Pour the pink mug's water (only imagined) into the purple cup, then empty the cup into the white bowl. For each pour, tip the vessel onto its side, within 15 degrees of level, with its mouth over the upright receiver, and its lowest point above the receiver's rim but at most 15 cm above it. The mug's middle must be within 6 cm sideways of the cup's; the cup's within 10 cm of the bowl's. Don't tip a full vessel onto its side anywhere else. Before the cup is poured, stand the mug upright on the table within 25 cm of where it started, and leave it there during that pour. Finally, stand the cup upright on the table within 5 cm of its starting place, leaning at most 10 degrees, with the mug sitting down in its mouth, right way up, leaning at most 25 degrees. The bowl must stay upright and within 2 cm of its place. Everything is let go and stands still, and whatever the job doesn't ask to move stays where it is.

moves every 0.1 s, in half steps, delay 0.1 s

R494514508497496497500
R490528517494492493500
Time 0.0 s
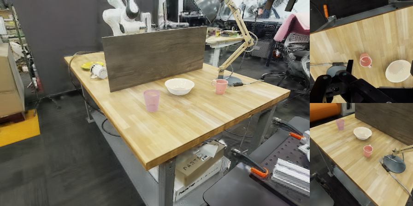C529 R606514425488599505405490470088e635439303

R481550531491486488500
R475566547488480484500
R472574561487478483500
R469578567485476481500
R470578571485476481500
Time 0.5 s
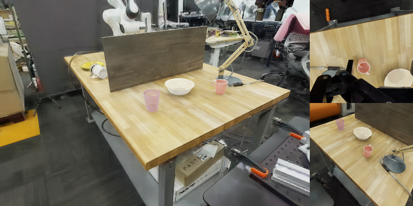C529 R602524428494600498408493462088e632435313

R471576573487476481500
R480554561490482486500
R480554561490484486500
R478554561490482486500
R471562565490480486500
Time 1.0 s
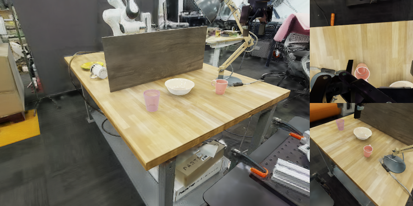C529 R597537437504599489412498452088e622432333

R477550555493484487500
R473556556493484487500
R471560559491482488500
R469566565490480486500
R475552556491484490500
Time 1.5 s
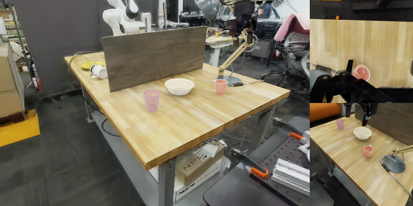C529 R592548444513598484417501444088e612434348

R473558556491484488500
R471560559489482488500
R466566562488480486500
R473552550489484488500
R473556550486482487500
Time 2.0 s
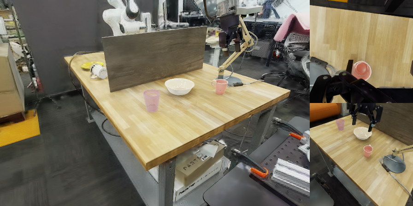C529 R587560453521596480424504436088e602441362

R474558552486480485500
R473564558483478482500
R479550548488482484500
R478556551485480483500
R478560553483478482500
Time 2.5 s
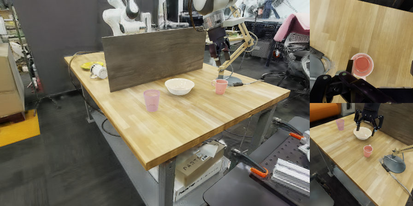C529 R582571460531592476431504427088e592451375

R478560553483476480500
R478562553483476480500
R483558548483476480500
R485548541485478481500
R490538535486482485500
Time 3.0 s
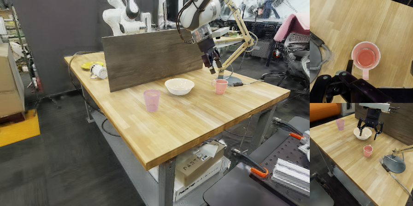C529 R579582466544585473442504418088e584464386

R493522529491486488500
R498516523491486490500
R500510518491486490500
R501510514489486488500
R501512512489486488500
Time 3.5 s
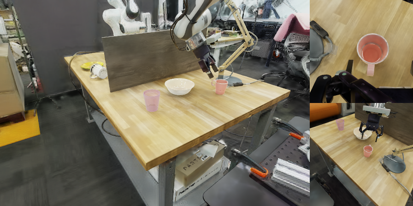C529 R578588470553580472450502413088e580474391

R499512511489488488500
R500510508491488490500
R502508508491488490500
R503502505494490491500
R501498504495494495500
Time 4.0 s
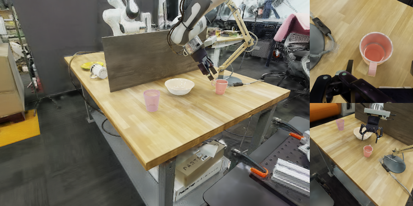C529 R578591471559576472457501410088e577479393

R501494504
R501492504
R501492504
R503492503
R501496504
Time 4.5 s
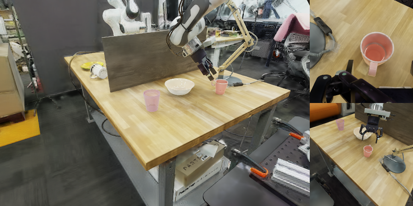C529 R578591471560575472458500409088e577481393

hold
hold
hold
hold
hold
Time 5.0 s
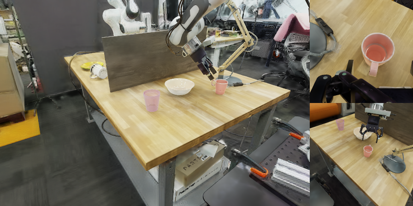C529 R578591471561574472459500409088e577481393

R516508496
R529516493
R540532486
R543542481
R538546478
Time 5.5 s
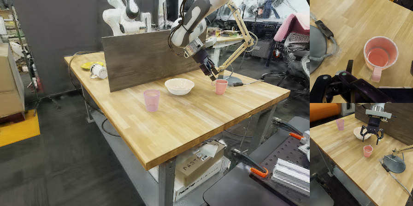C529 R582593471561573471458499409088e577482394

R526534481
R520528483
R517522485
R515520486
R517520485
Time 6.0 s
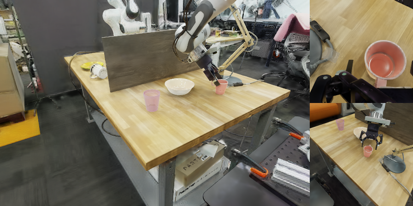C529 R586598469561573470458498409088e578482395

R514516488
R514514488
R514514488
R516514488
R514512488
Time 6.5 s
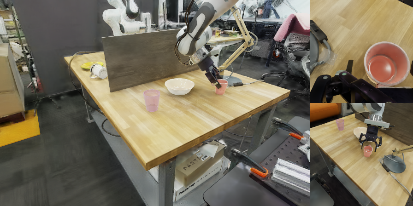C529 R588601468561573470459498409088e579482395

R510508491
R508504492506502500500
R504502493506502500500
R505502495506502500500
R505502495506502500500
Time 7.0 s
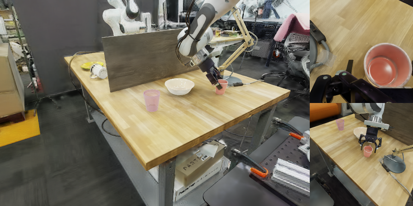C529 R589602467561573470459498409088e579482395

R504498493
R504494493
R502492493
R501490496
R500494498
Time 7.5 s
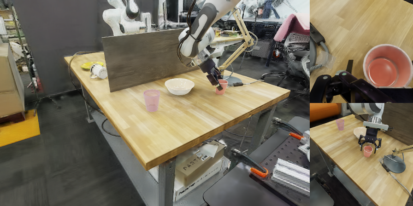C529 R590603466561574471458499409088e579480394

hold
hold
hold
R500504502
R500504502
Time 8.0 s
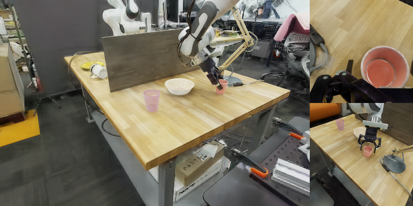C529 R590602466561574472458500409088e579479394

R501504504
R500504502
R499504502
R499504502
R499504502
R499504502
R499504502
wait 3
R499498504
R499498504
R499498502500500500460
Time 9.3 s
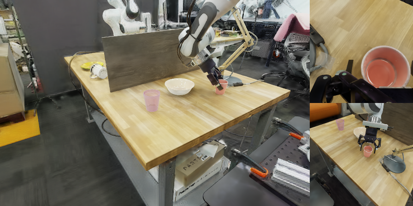C529 R590602466561574472458500409088e579480394

R500500502500500500460
R500500500500500500460
R502500500498500500460
R502500500498500500460
R502500500498500500460
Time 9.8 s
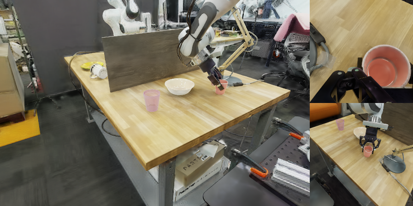C529 R590602466561574472458500409062e579480394

R502500500498500500460
R501500498498500500460
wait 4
R499484496
R497468495
R474440488500494500490
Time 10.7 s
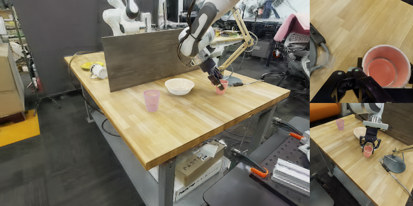C529 R590602466561574472458500409062e579479393

R453412479500488502490
R432404467500478502490
R420406458500470500490
R417418448500466500490
R442442450500472498490
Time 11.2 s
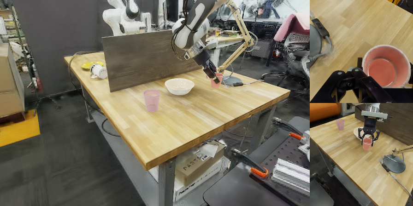C529 R580591466563575478467500406062e577474389

R446452449500474500490
R444458450500474500490
R434456448500472500490
R443460454500476500490
R439462453500476500490
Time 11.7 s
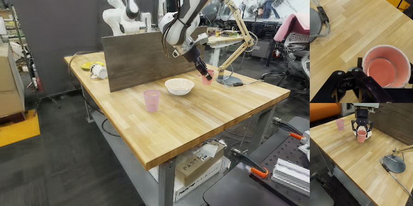C529 R567585460566574488483499402062e574468382

R437462452500474500490
R428462450500474500490
R441466455500478500490
R439468453500478500490
R437468454499478502490
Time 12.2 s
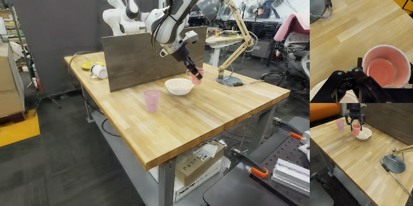C529 R553581454567574497496499400062e570465377

R430468451499476502490
R442470457499480502490
R438470456497478503490
R434472457495478505490
R425472455493476506490
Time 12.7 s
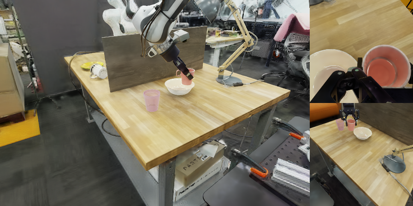C529 R540579448565576504509497400062e568464373

R437474464493480506490
R431476463493480506490
R427476463494480508490
R417478457492478508490
R431480462494482508490
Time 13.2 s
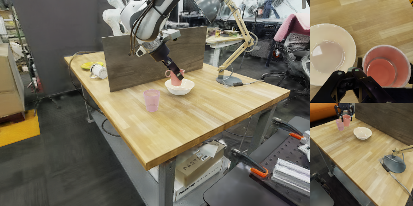C529 R527577442561579508521494403062e566464370

R426484459492482508490
R423486457492482508490
R413488456490480511490
R426492461492484508490
R429496462492484508490
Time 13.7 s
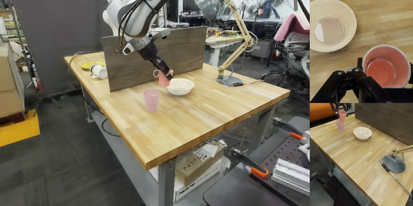C529 R513575436555582512534491406062e564464368

R436498464492486508490
R438500468492486508490
R443498471494488508490
R450498473494490508490
R457500476496492507490
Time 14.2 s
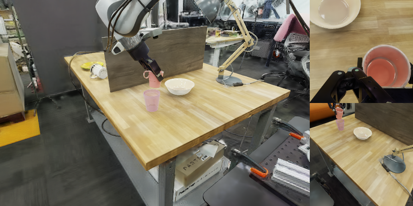C529 R503574432551585514542489410062e562465367

R469500481495494505490
R471500482497496505490
R471502482497496505490
R469500481497494505490
R468500479496494507490
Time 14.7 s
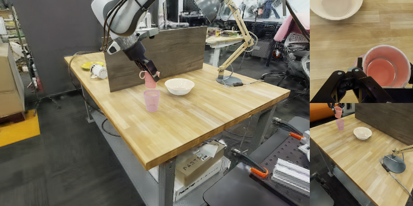C529 R499574430549586514545489411062e561466366

R468500479496494507490
R473500484497496505490
R478500487497496505490
R483502488
R485502487
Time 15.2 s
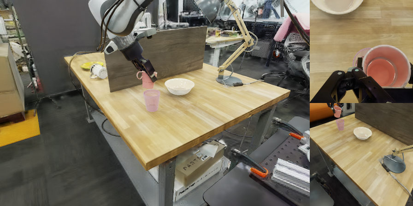C529 R497574429548586515547489413062e561467366

R486502487
R486500487
R487500489
R490500492
R495498497
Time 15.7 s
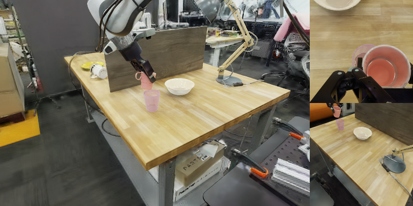C529 R495574428547587514548488413062e560467366

hold
hold
R505498503
R505498503
R504498501
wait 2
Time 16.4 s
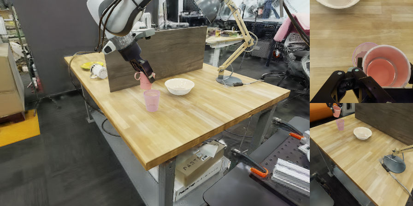C529 R495575428546587514548488413062e560467366

hold
R502498500497500503490
R503498497492502508490
R503498497479502515490
R507496496469500524490
R509498496462500528490
R510498491458500531490
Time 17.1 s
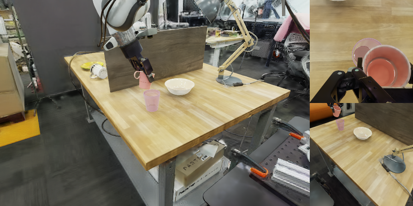C529 R494574428539592505549484414062e563466368

R507500488459500533490
R504502483457498533490
R501504479457498533490
R499506478456498531490
R497508478457498533490
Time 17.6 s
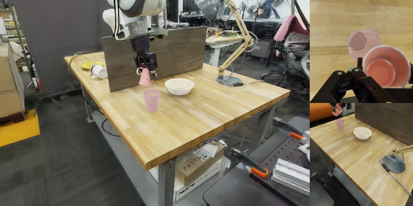C529 R495574427519596479553472420062e571464375

R492510477457498533490
R490516478456498531490
R488518478454498532490
R488520478454498530490
R487516483452498532490
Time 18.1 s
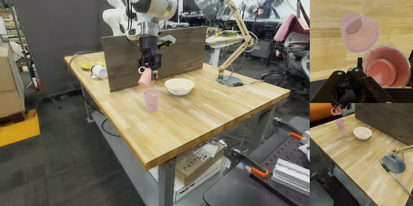C529 R494575425500589455560464428062e577466383

R486514487456498530490
R485510491459498527490
R485508491465496523490
R484506492468496520490
R484504492473496517490
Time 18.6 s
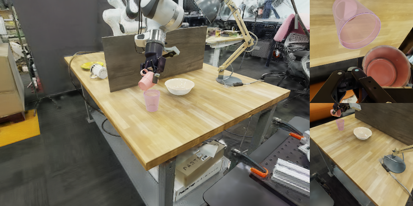C529 R494578423486576437566460437062e581473391

R486504493475498516490
R488502495477498514490
R491500496479498514490
R493500498479498514490
R493500498479498514490
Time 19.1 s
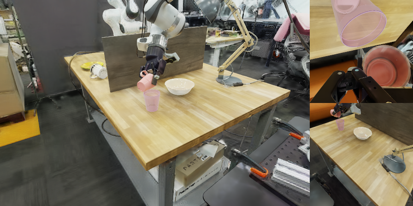C529 R492579422480567429570459441062e582480395

R495498495481498513490
R495496497482498511490
R495496497491498504490
R498494499498498499490
R498490499511496487490
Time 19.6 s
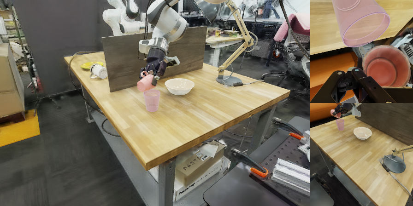C529 R492580423477562425572459444062e583483397

R502486500523498478490
R504484501535498469490
R510482500542498463490
R529484499546498460490
R544486502547500457490
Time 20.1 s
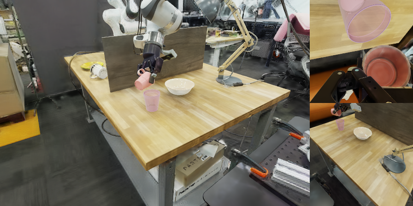C529 R490577424484574435568460438062e580477393

R565490504547500457490
R578490507548502459490
R593492510546502460490
R603492509546502460490
R614492511546502462490
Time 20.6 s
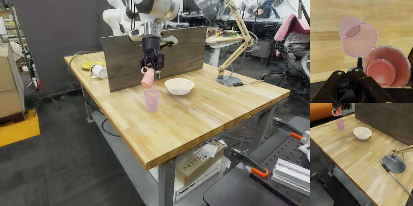C529 R498575427503591458560465428062e578465382

R618494510546502462490
R591494502534502473490
R591494502534502473490
R595496507536502472490
R580498507531502476490
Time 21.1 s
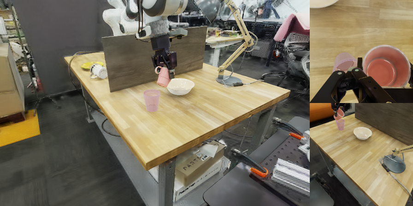C529 R515574430520596480554472421062e581455373

R584498506535502475490
R591496508536502472490
R576496508532500478490
R580502507535500475490
R585508512539500474490
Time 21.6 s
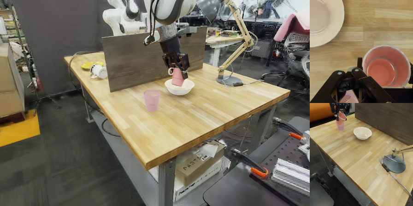C529 R529575433534594497550479416062e583450367

R566508508534500477490
R566520508535500477490
R569528512539500474490
R570546516544500470490
R566560517548500470490
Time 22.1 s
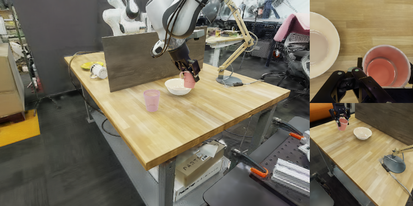C529 R543578436549586515548489413062e582448364

R545576514537500476490
R526584512525500485490
R511576512517500492490
R504566516511500495490
R498552517510498498490
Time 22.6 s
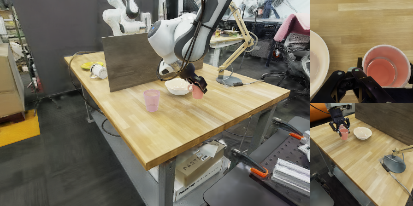C529 R552591435559576528546497411062e576453366

R492542518510498498490
R488532519508498500490
R486528518508498500490
R486526518508498498490
R486526518508498498490
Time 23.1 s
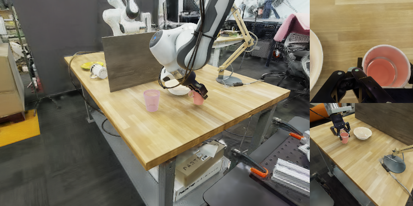C529 R553598435559576528546497411062e574456368

R486524518508498498490
R486524518508498498490
R488524517508498498490
R488518517508498498490
R488514517508498498490
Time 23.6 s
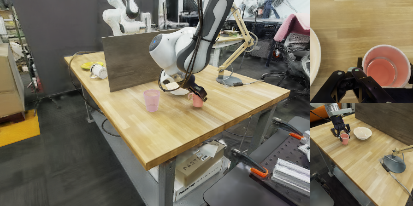C529 R553601435559576528546497411062e572458369

R488510517510498498490
R488508517510498500490
R487508515508498498490
R489506515508498498490
R491506513506498499490
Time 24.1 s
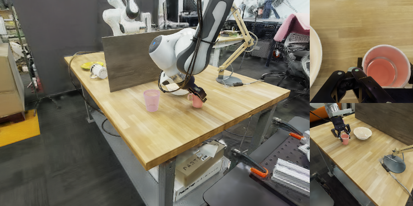C529 R552601436559575529546498411062e571459370

R494506510
R497502505
hold
hold
hold
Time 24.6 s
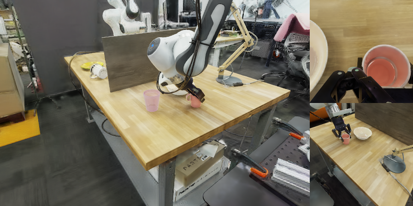C529 R551602438559574531547500412062e570460370

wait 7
R501500498500500500527
R501500498500500500527
R501500498500500500527
R501498498500500500520
R498486492500500500510
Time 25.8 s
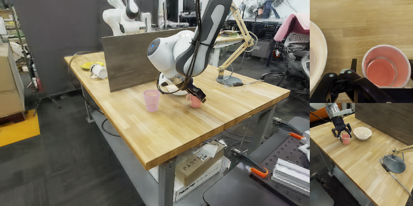C529 R551602438559574531547500412082e570460370

R497476486
R487450483
R480426476
R454406474499498502500
R433396469497496503500
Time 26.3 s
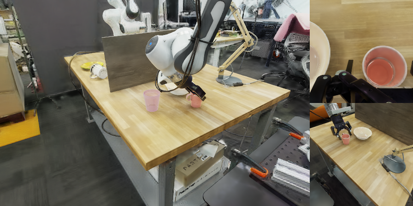C529 R549598437560573533547501412088e571458368

R416412467496494501500
R405434468494494501500
R404458470494494501500
R404476472494496500500
R404486477494496500500
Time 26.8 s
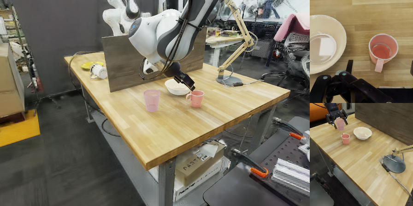C529 R534584433558573536550503414088e571454363

R402492477494496500500
R398498480492496500500
R396500480492496500500
R394502481492498500500
R392504481491498498500
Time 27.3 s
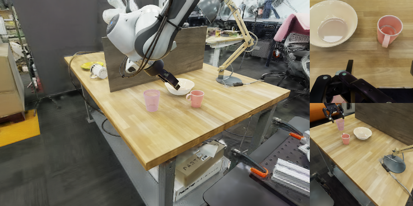C529 R517581429557573538553503415088e565459361

R390506482491496498500
R395510483492496500500
R420512487494498500500
R431514488494498500500
R440514492492498500500
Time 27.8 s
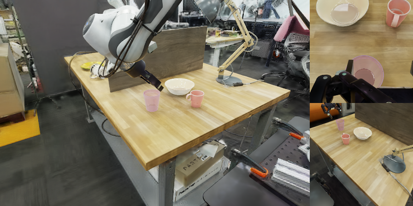C529 R501581426556573539555503416088e557467361

R444512491492498500500
R449512492492498500500
R454510491492498500500
R461510491492498500500
R468508489492498500500
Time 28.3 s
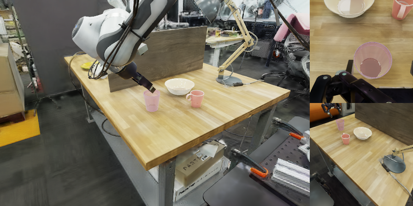C529 R493582426555573540556503417088e553473361

R473512492492498500500
R478516495492498500500
R481520497492498500500
R484518496491498498500
R486512495492498500500
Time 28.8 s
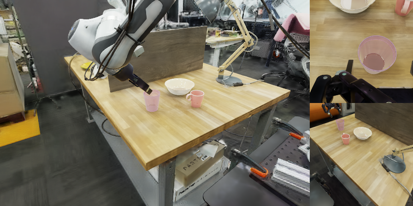C529 R490584426555573541557503418088e551476361

R488508495492498500500
R490504492492498500500
R490502492494498500500
R490502492494498500500
R492502494494500500500
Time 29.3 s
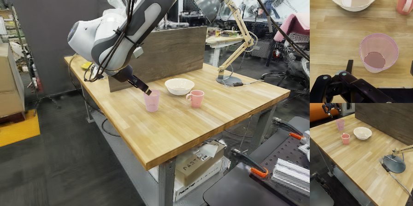C529 R489585426555573540558502418088e551477361

R495502495
hold
hold
hold
hold
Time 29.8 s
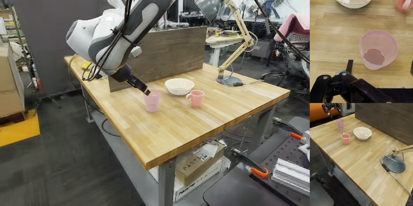C529 R488585425555574539558499418088e550478361

R510510506
R516518515
R528534522
R536544530
R539550534
R537548532
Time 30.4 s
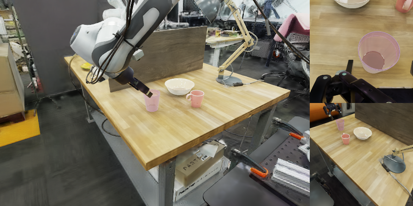C529 R491589427557574537557498418088e550480363

R529534524503496503500
R523526519503496503500
R521520518505496505500
R518516516505496505500
R519516518505496505500
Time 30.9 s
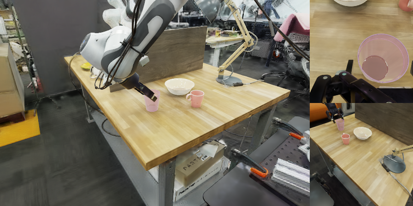C529 R495596430557574536556497417088e551481365

R520516516505496505500
R520516516507496502500
R516512515507496502500
R515512513507496504500
R516514515505498505500
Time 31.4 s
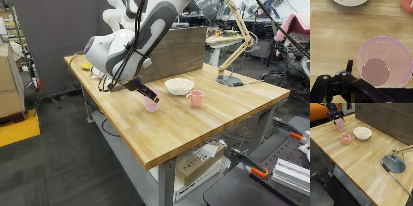C529 R498598431557574536557496418088e551481366

R514512513505498505500
R514508513505498505500
R509506510507498504500
R508504508507498504500
R506502509507498504500
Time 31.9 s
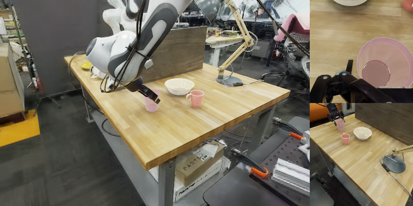C529 R499599432557574536557496418088e551481366

R506502509507498504500
R508500506505498503500
R507498504
R506492500
R504490499
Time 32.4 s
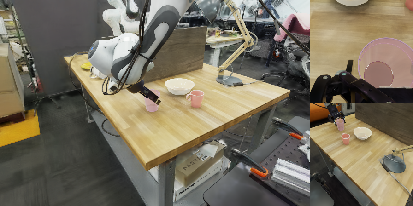C529 R499601433555574538558499418088e551481366

R502490500
R500494500
hold
hold
R500506498
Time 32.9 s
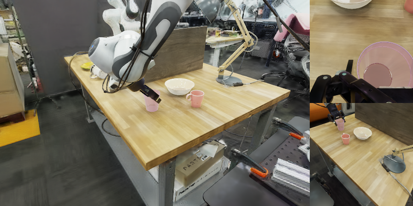C529 R500599433555574539558500418088e552479366

R498504499
R498504500
R498504500
R498504500
R498504500
R498504500
R498504500
R498504500
R498504500
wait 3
R496500501500500500460
R496498501500500500460
R496498501500500500460
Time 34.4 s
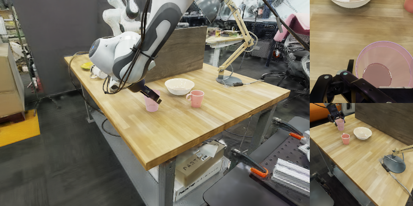C529 R500600433555574539558500418081e552480366

R496500501500500500460
R498500500500500500460
R498500500500500500460
R500500500500500500460
hold
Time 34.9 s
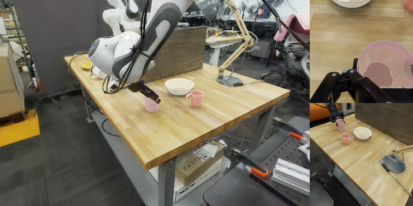C529 R499600433555574539558500418073e552479366

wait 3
R502484500
R502468501
R509434512500506500490
R518402522500512500490
R534386545498528499490
R546386563496542499490
R550414576495544503490
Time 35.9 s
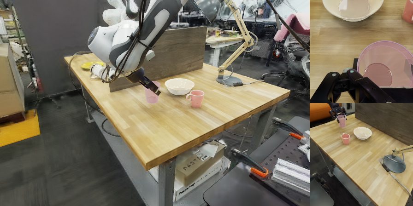C529 R501589438557574536552502414073e554477367

R549444583494544508490
R539470567494534508490
R529488561493532514490
R521498552492528518490
R515500546492526518490
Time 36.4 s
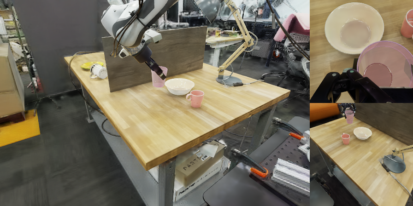C529 R509579453559579520529502404073e559478375

R513500542494522518490
R505500536494518518490
R501502529496514516490
R497502521495510514490
R496502517495508514490
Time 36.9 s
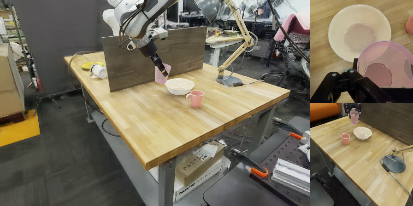C529 R513579461552585510516502401073e562479380

R495504514495506512490
R495502512495506512490
R495502512495506512490
R494502510497506511490
R493502506496504507490
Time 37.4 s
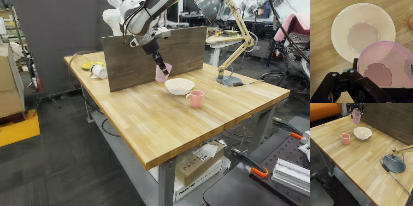C529 R514579465548588506511501401073e564480382

R492502500497502505490
R491502496
R490502494
R490500494
R493500496
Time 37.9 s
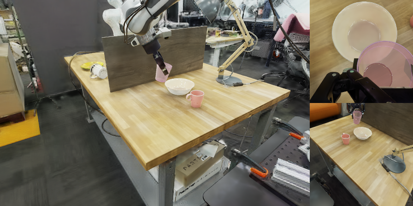C529 R514580465546589505509501400073e565480383

R496500499
R500500498
hold
hold
R507498504500500506490
R512498507499500513490
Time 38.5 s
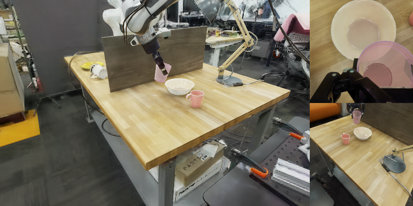C529 R513580465545589504510500400073e565480383

R527496516498500525490
R544494520495500538490
R555490515493500547490
R560484508492500551490
R557484496492500551490
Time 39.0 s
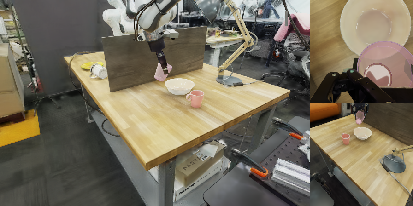C529 R515582472526596503510501400073e572475386

R548486486494500551490
R538492478494498551490
R531496474495498553490
R519498470495498553490
R513498470495498553490
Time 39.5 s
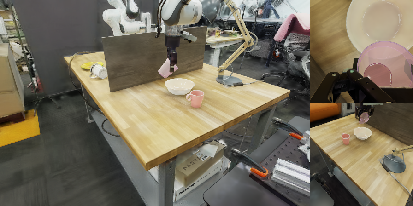C529 R520581477492600499509500400073e588466389

R506500468496498550490
R501502469496498550490
R499504469498498550490
R495506472497498548490
R496512476498498544490
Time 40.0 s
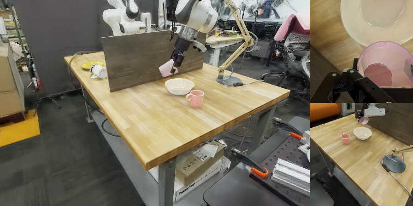C529 R519582475458591495509499400073e601464393

R495514481498498542490
R493514481498498535490
R492512483499498531490
R492508483500498525490
R490506484499498523490
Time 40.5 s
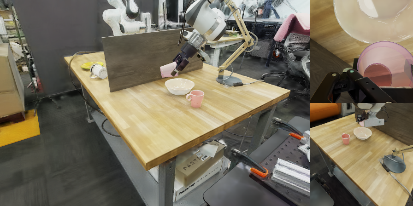C529 R519585474438578494509499400073e614469398

R492504483500498518490
R492504483500498518490
R494502485500498516490
R494502485500498516490
R496500484500498516490
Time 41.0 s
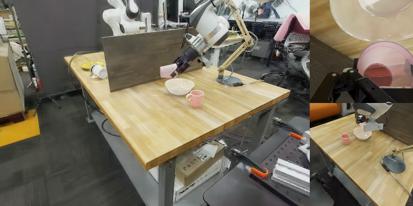C529 R518586474429570493509499400073e620474401

R494496485499498515490
R497496486501498504490
R497494486502498493490
R499486486504494474490
R502480485506492459490
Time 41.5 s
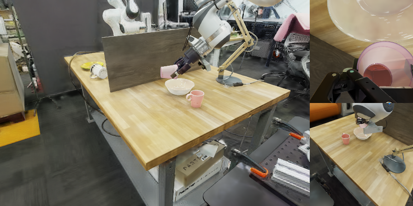C529 R518587474425566493509499400073e622476402

R506476484507488445490
R510466483507486438490
R510462475509486436490
R513462468509486436490
R510468456509488436490
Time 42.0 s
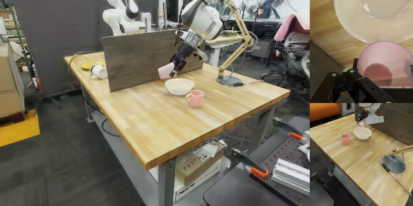C529 R517585473447585492516501401073e608468397

R505472447509488438490
R499476436511488437490
R493478432514490439490
R489478424516490438490
R487480423516490440490
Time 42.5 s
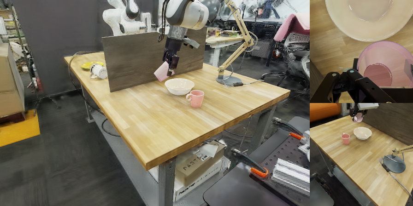C529 R513582463481598495526500403073e592461386

R485480421518490440490
R483480424519490442490
R482484428520492441490
R483486430523492443490
R481496439525492444490
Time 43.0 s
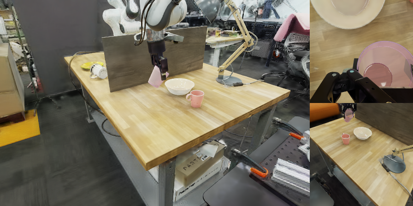C529 R506580447516599504534498406073e577460377

R480508445525490444490
R481522455527490444490
R483532465528490446490
R486542479530490447490
R489548488531490449490
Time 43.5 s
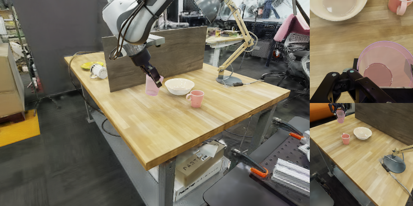C529 R502583433546587518542497409073e563467369

R492552502524492465490
R492550510518496479490
R498540517512498491490
R503522520511500493490
R505512519509500496490
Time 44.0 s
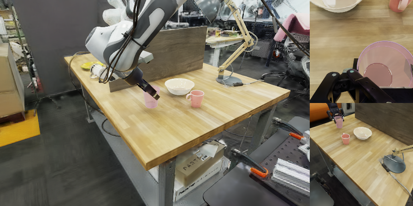C529 R499594430558576528547497412073e553479367

R502510516510500498490
R503510512510500498490
R503512512510500498490
R501510512510500498490
R501510512510500500490
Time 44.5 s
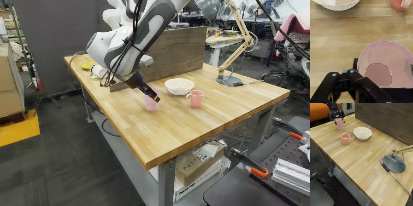C529 R500597431559576528547496412073e552482367

R499512513510500500490
R499508511508500500490
R499504511508500500490
R499500513508500500490
R499500511508500500490
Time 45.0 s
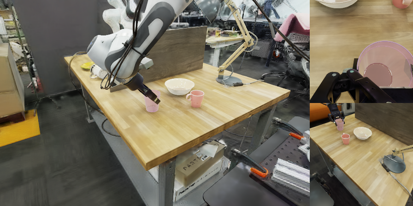C529 R500599431559576528547496412073e551483368

R500500510508500500490
R500500510508500500490
R500498508508500500490
R501498506
hold
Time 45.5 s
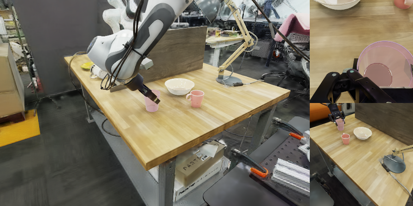C529 R500599432559575530547499412073e551483368

hold
R502498500500500500515
R502498500500500500515
R502498500500500500515
R501498498500500500510
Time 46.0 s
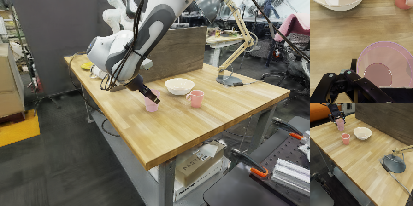C529 R500599432559574531547500412083e551483367

R499486494
R496476491
R488452486
R484430483
R500408482498504499500
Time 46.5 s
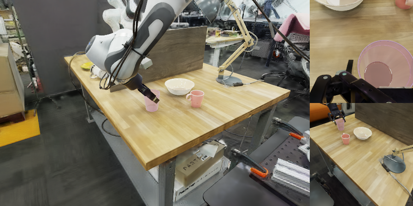C529 R498597432558575532547501412088e551482367

R519394479497508497500
R555416482495510497500
R586444481493510498500
R607468482491510498500
R618488485491510498500
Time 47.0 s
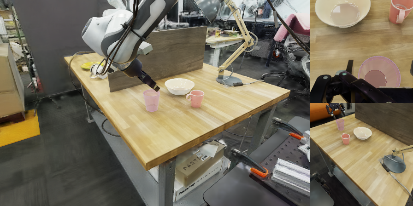C529 R501583432560573532545503411088e555474364

R618496487492510502500
R614500486495508503500
R614502484495508503500
R612502485495508503500
R604502487497506503500
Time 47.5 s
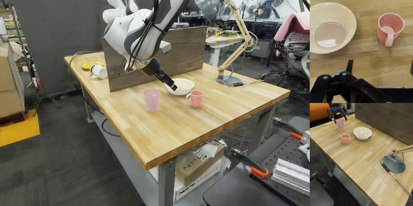C529 R520584433563573528540500408088e562465365

R578498489
R566500490
R556502492499502502500
R550502494
R546502495499504502500
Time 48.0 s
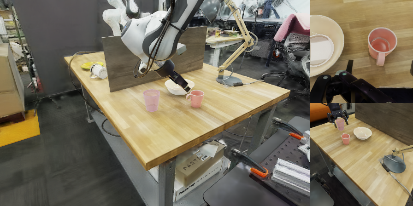C529 R533586433563573525538500407088e567459365

R538500497
R533498498
R524496496
R520498497
R520500497
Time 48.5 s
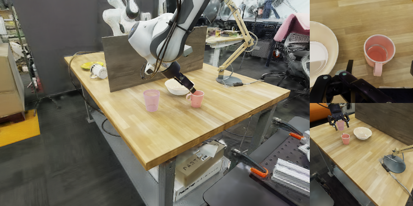C529 R539588433564573524536499407088e569458366

R520502499501502504500
R520502499
R516498500
R512494499
R508492498
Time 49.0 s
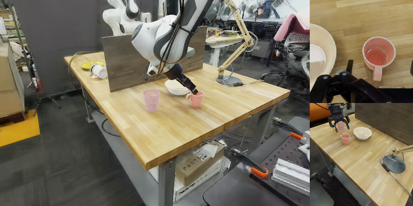C529 R541590434564573524535500406088e569458366

R505490497
R505490497
R505492497
R505494497
R501498496
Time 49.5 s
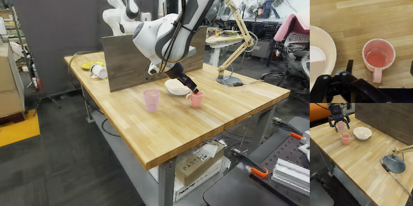C529 R542589434563574524535500406088e570457366

hold
hold
hold
hold
hold
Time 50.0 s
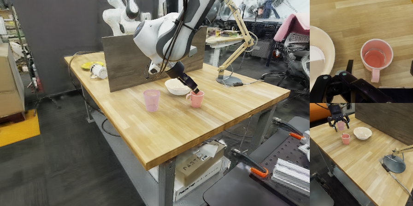C529 R542588433562574524535500406088e571456366

hold
R506512509
R514524515
R523536517
R529544518
R529544516
R524538513
R519530512
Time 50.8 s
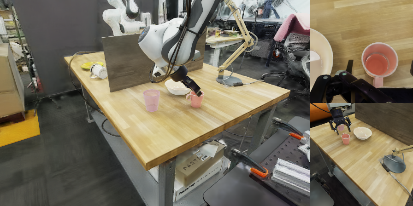C529 R546593435562575524535500406088e571458368

R515524511
R513522509
R513522509
R515522509
R513520509
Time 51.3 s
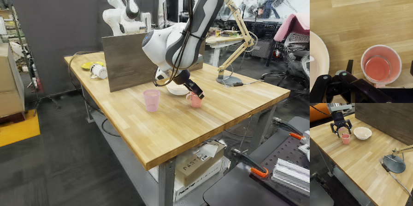C529 R549597436562575523535500406088e571459369

R511516510
R506512509
R504508507
R502506508
R502506508
R501506506
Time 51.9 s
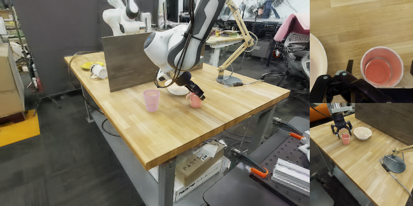C529 R550598436562575523535500406088e571459370

R499504504
R497502503
R495500503
R495498503
R495498503
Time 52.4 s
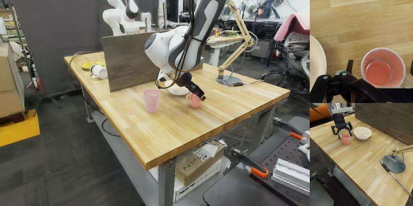C529 R551599437563574523535500406088e571460370

R497498503
hold
hold
hold
hold
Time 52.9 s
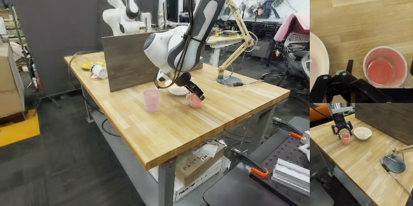C529 R550599437562574524535501406088e570460370

hold
R501500498498502499460
R501500498498502499460
R501500498498502499460
R501498498498502499460
R501498496498500499460
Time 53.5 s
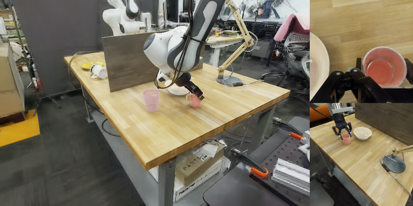C529 R550599438563574524535500406064e570460370

R501500496498500500460
R499500496498500500460
R499500496498500500460
hold
hold
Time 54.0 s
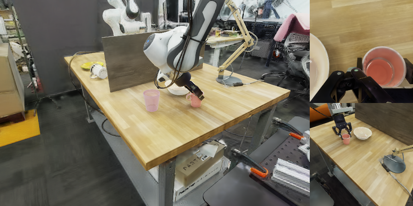C529 R550599437563574524535500406063e570460370

hold
hold
R499486496
R499472496
R491438496
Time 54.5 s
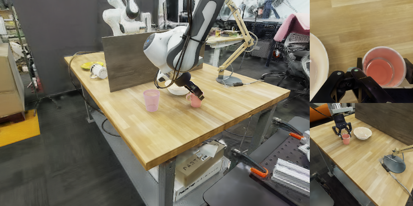C529 R550599437563574523535499406063e570460370

R485408498
R460380497500496500490
R439368495500490502490
R424386492502486501490
R417410490502486501490
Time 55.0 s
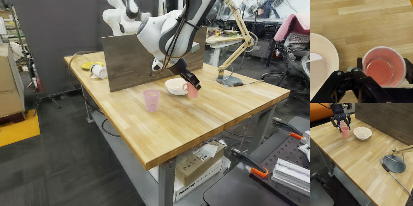C529 R544584437563574524537498407063e573455366

R419434489502486500490
R416456492502486500490
R412470495502488500490
R409478498502488500490
R403490499501488498490
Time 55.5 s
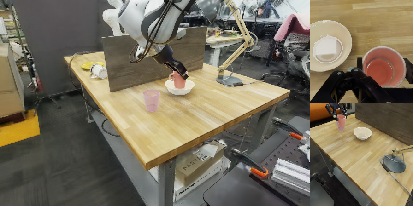C529 R528572434559575530546499411063e572454362

R402500502501488498490
R402506504501490498490
R427508506501492498490
R436512508501494498490
R445512510502494500490
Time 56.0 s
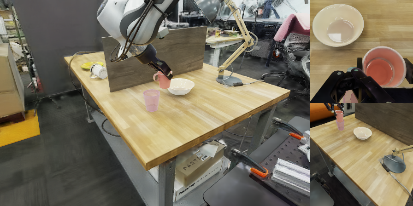C529 R512572432557575534552499415063e565459361

R449510509502494500490
R453508510502494500490
R459506508504494499490
R465506509
R475504508
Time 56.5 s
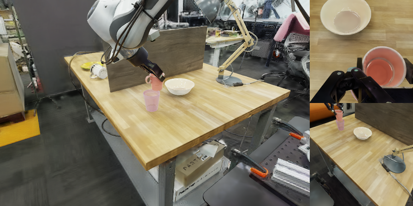C529 R504573431556575535555498417063e561464362

R478504510
R480504511504496499490
R478504510
R478504510504494499490
R482502511504496499490
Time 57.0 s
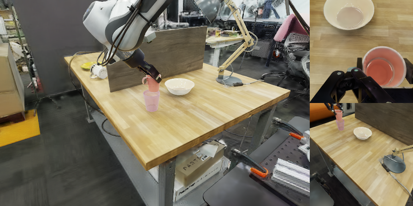C529 R501575431555575536556498417063e559466362

R486500512
R491498513
R495498512
R495498512
R496498509
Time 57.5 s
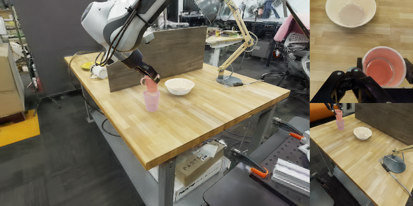C529 R499575431555575536557498418063e558467362

R496498509
R498498509
R500498506
R499498504
hold
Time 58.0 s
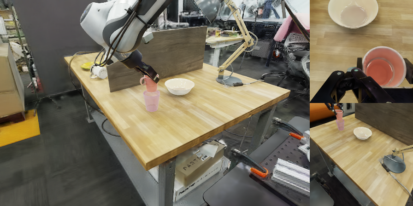C529 R498575432555575538558499419063e558468362

hold
R501514504
R500528508
R498540509
R496546507
R493542506
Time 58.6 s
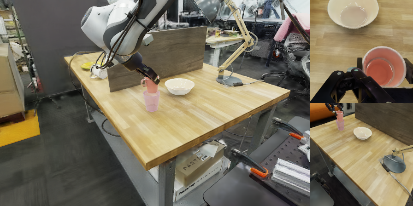C529 R499578433556574538558498418063e557469363

R493538504
R490532502
R492528502
R492522502
R492522502
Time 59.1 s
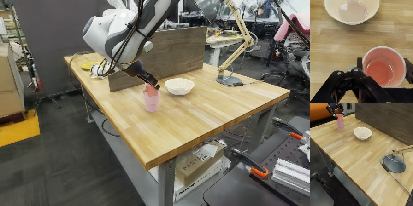C529 R499583433557573538558498418063e555472364

R492522500
R492522500
R492518502
R492512502
R493508504
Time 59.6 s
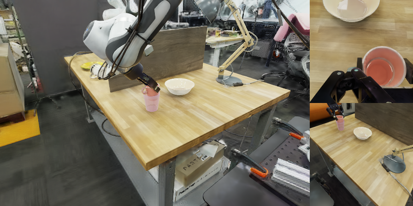C529 R499586432557573538558498418063e554474364

R493506504
R495506503
R498504500
R501504498
R501502498
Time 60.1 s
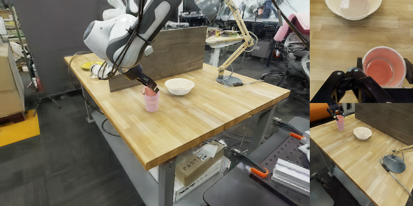C529 R498587433555574538558499418063e554474364

R503502497
R503500497
R503500497
R503500497
R503500497
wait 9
R502498500500500500525
R502498500500500500525
R500498500500500500525
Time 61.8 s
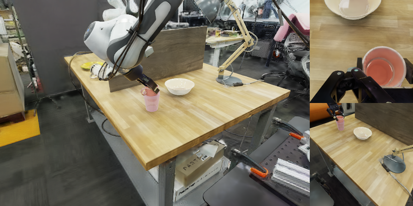C529 R499587433555574538558499418066e554474364

R498496500500500500518
R495484497500500500509
R492472494
R485446487
R479426481
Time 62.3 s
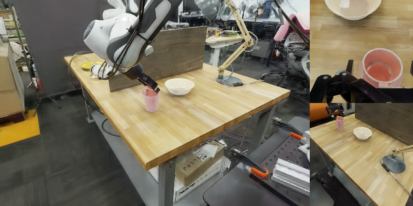C529 R498586432554574539558500419088e555472364

R475404475
R468392471
R471408474
R476428477493500498500
R486462485493502496500
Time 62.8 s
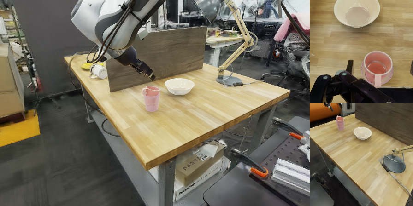C529 R493569429553574541558503419088e557467360

R493486489493502496500
R496498493493502496500
R496502493491502496500
R496502493491502496500
R496502493491502496500
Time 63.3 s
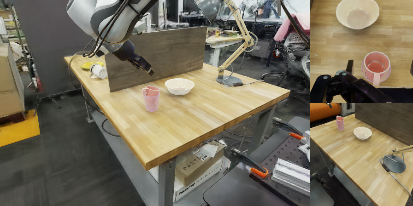C529 R492566429554574541558503419088e557466359

R495502495493502498500
R494504500
R494506501
R497508503
R499506502
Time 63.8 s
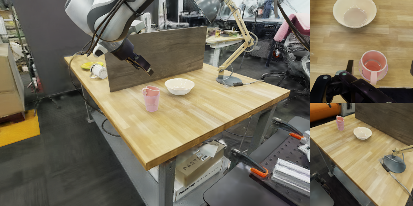C529 R492565428555574539558500418088e556467359

hold
hold
hold
R502496500
hold
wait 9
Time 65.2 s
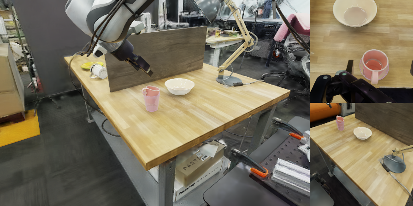C529 R492566428555574538558500418088e556468360

hold
hold
hold
hold
hold
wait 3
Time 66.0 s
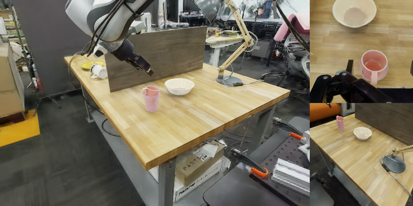C529 R492566428555574538558499418088e556467360

hold
hold
hold
hold
hold
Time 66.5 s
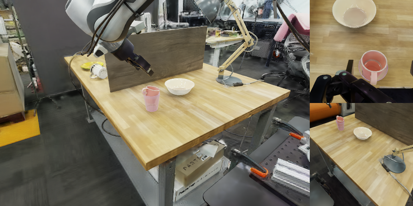C529 R492566428555574538558499418088e556467359

hold
hold
hold
hold
hold
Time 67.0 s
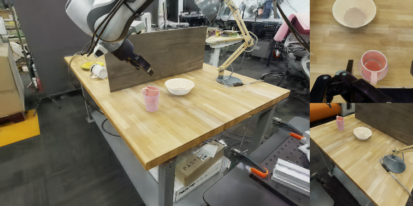C529 R492566428555574538558499418088e556467359

done
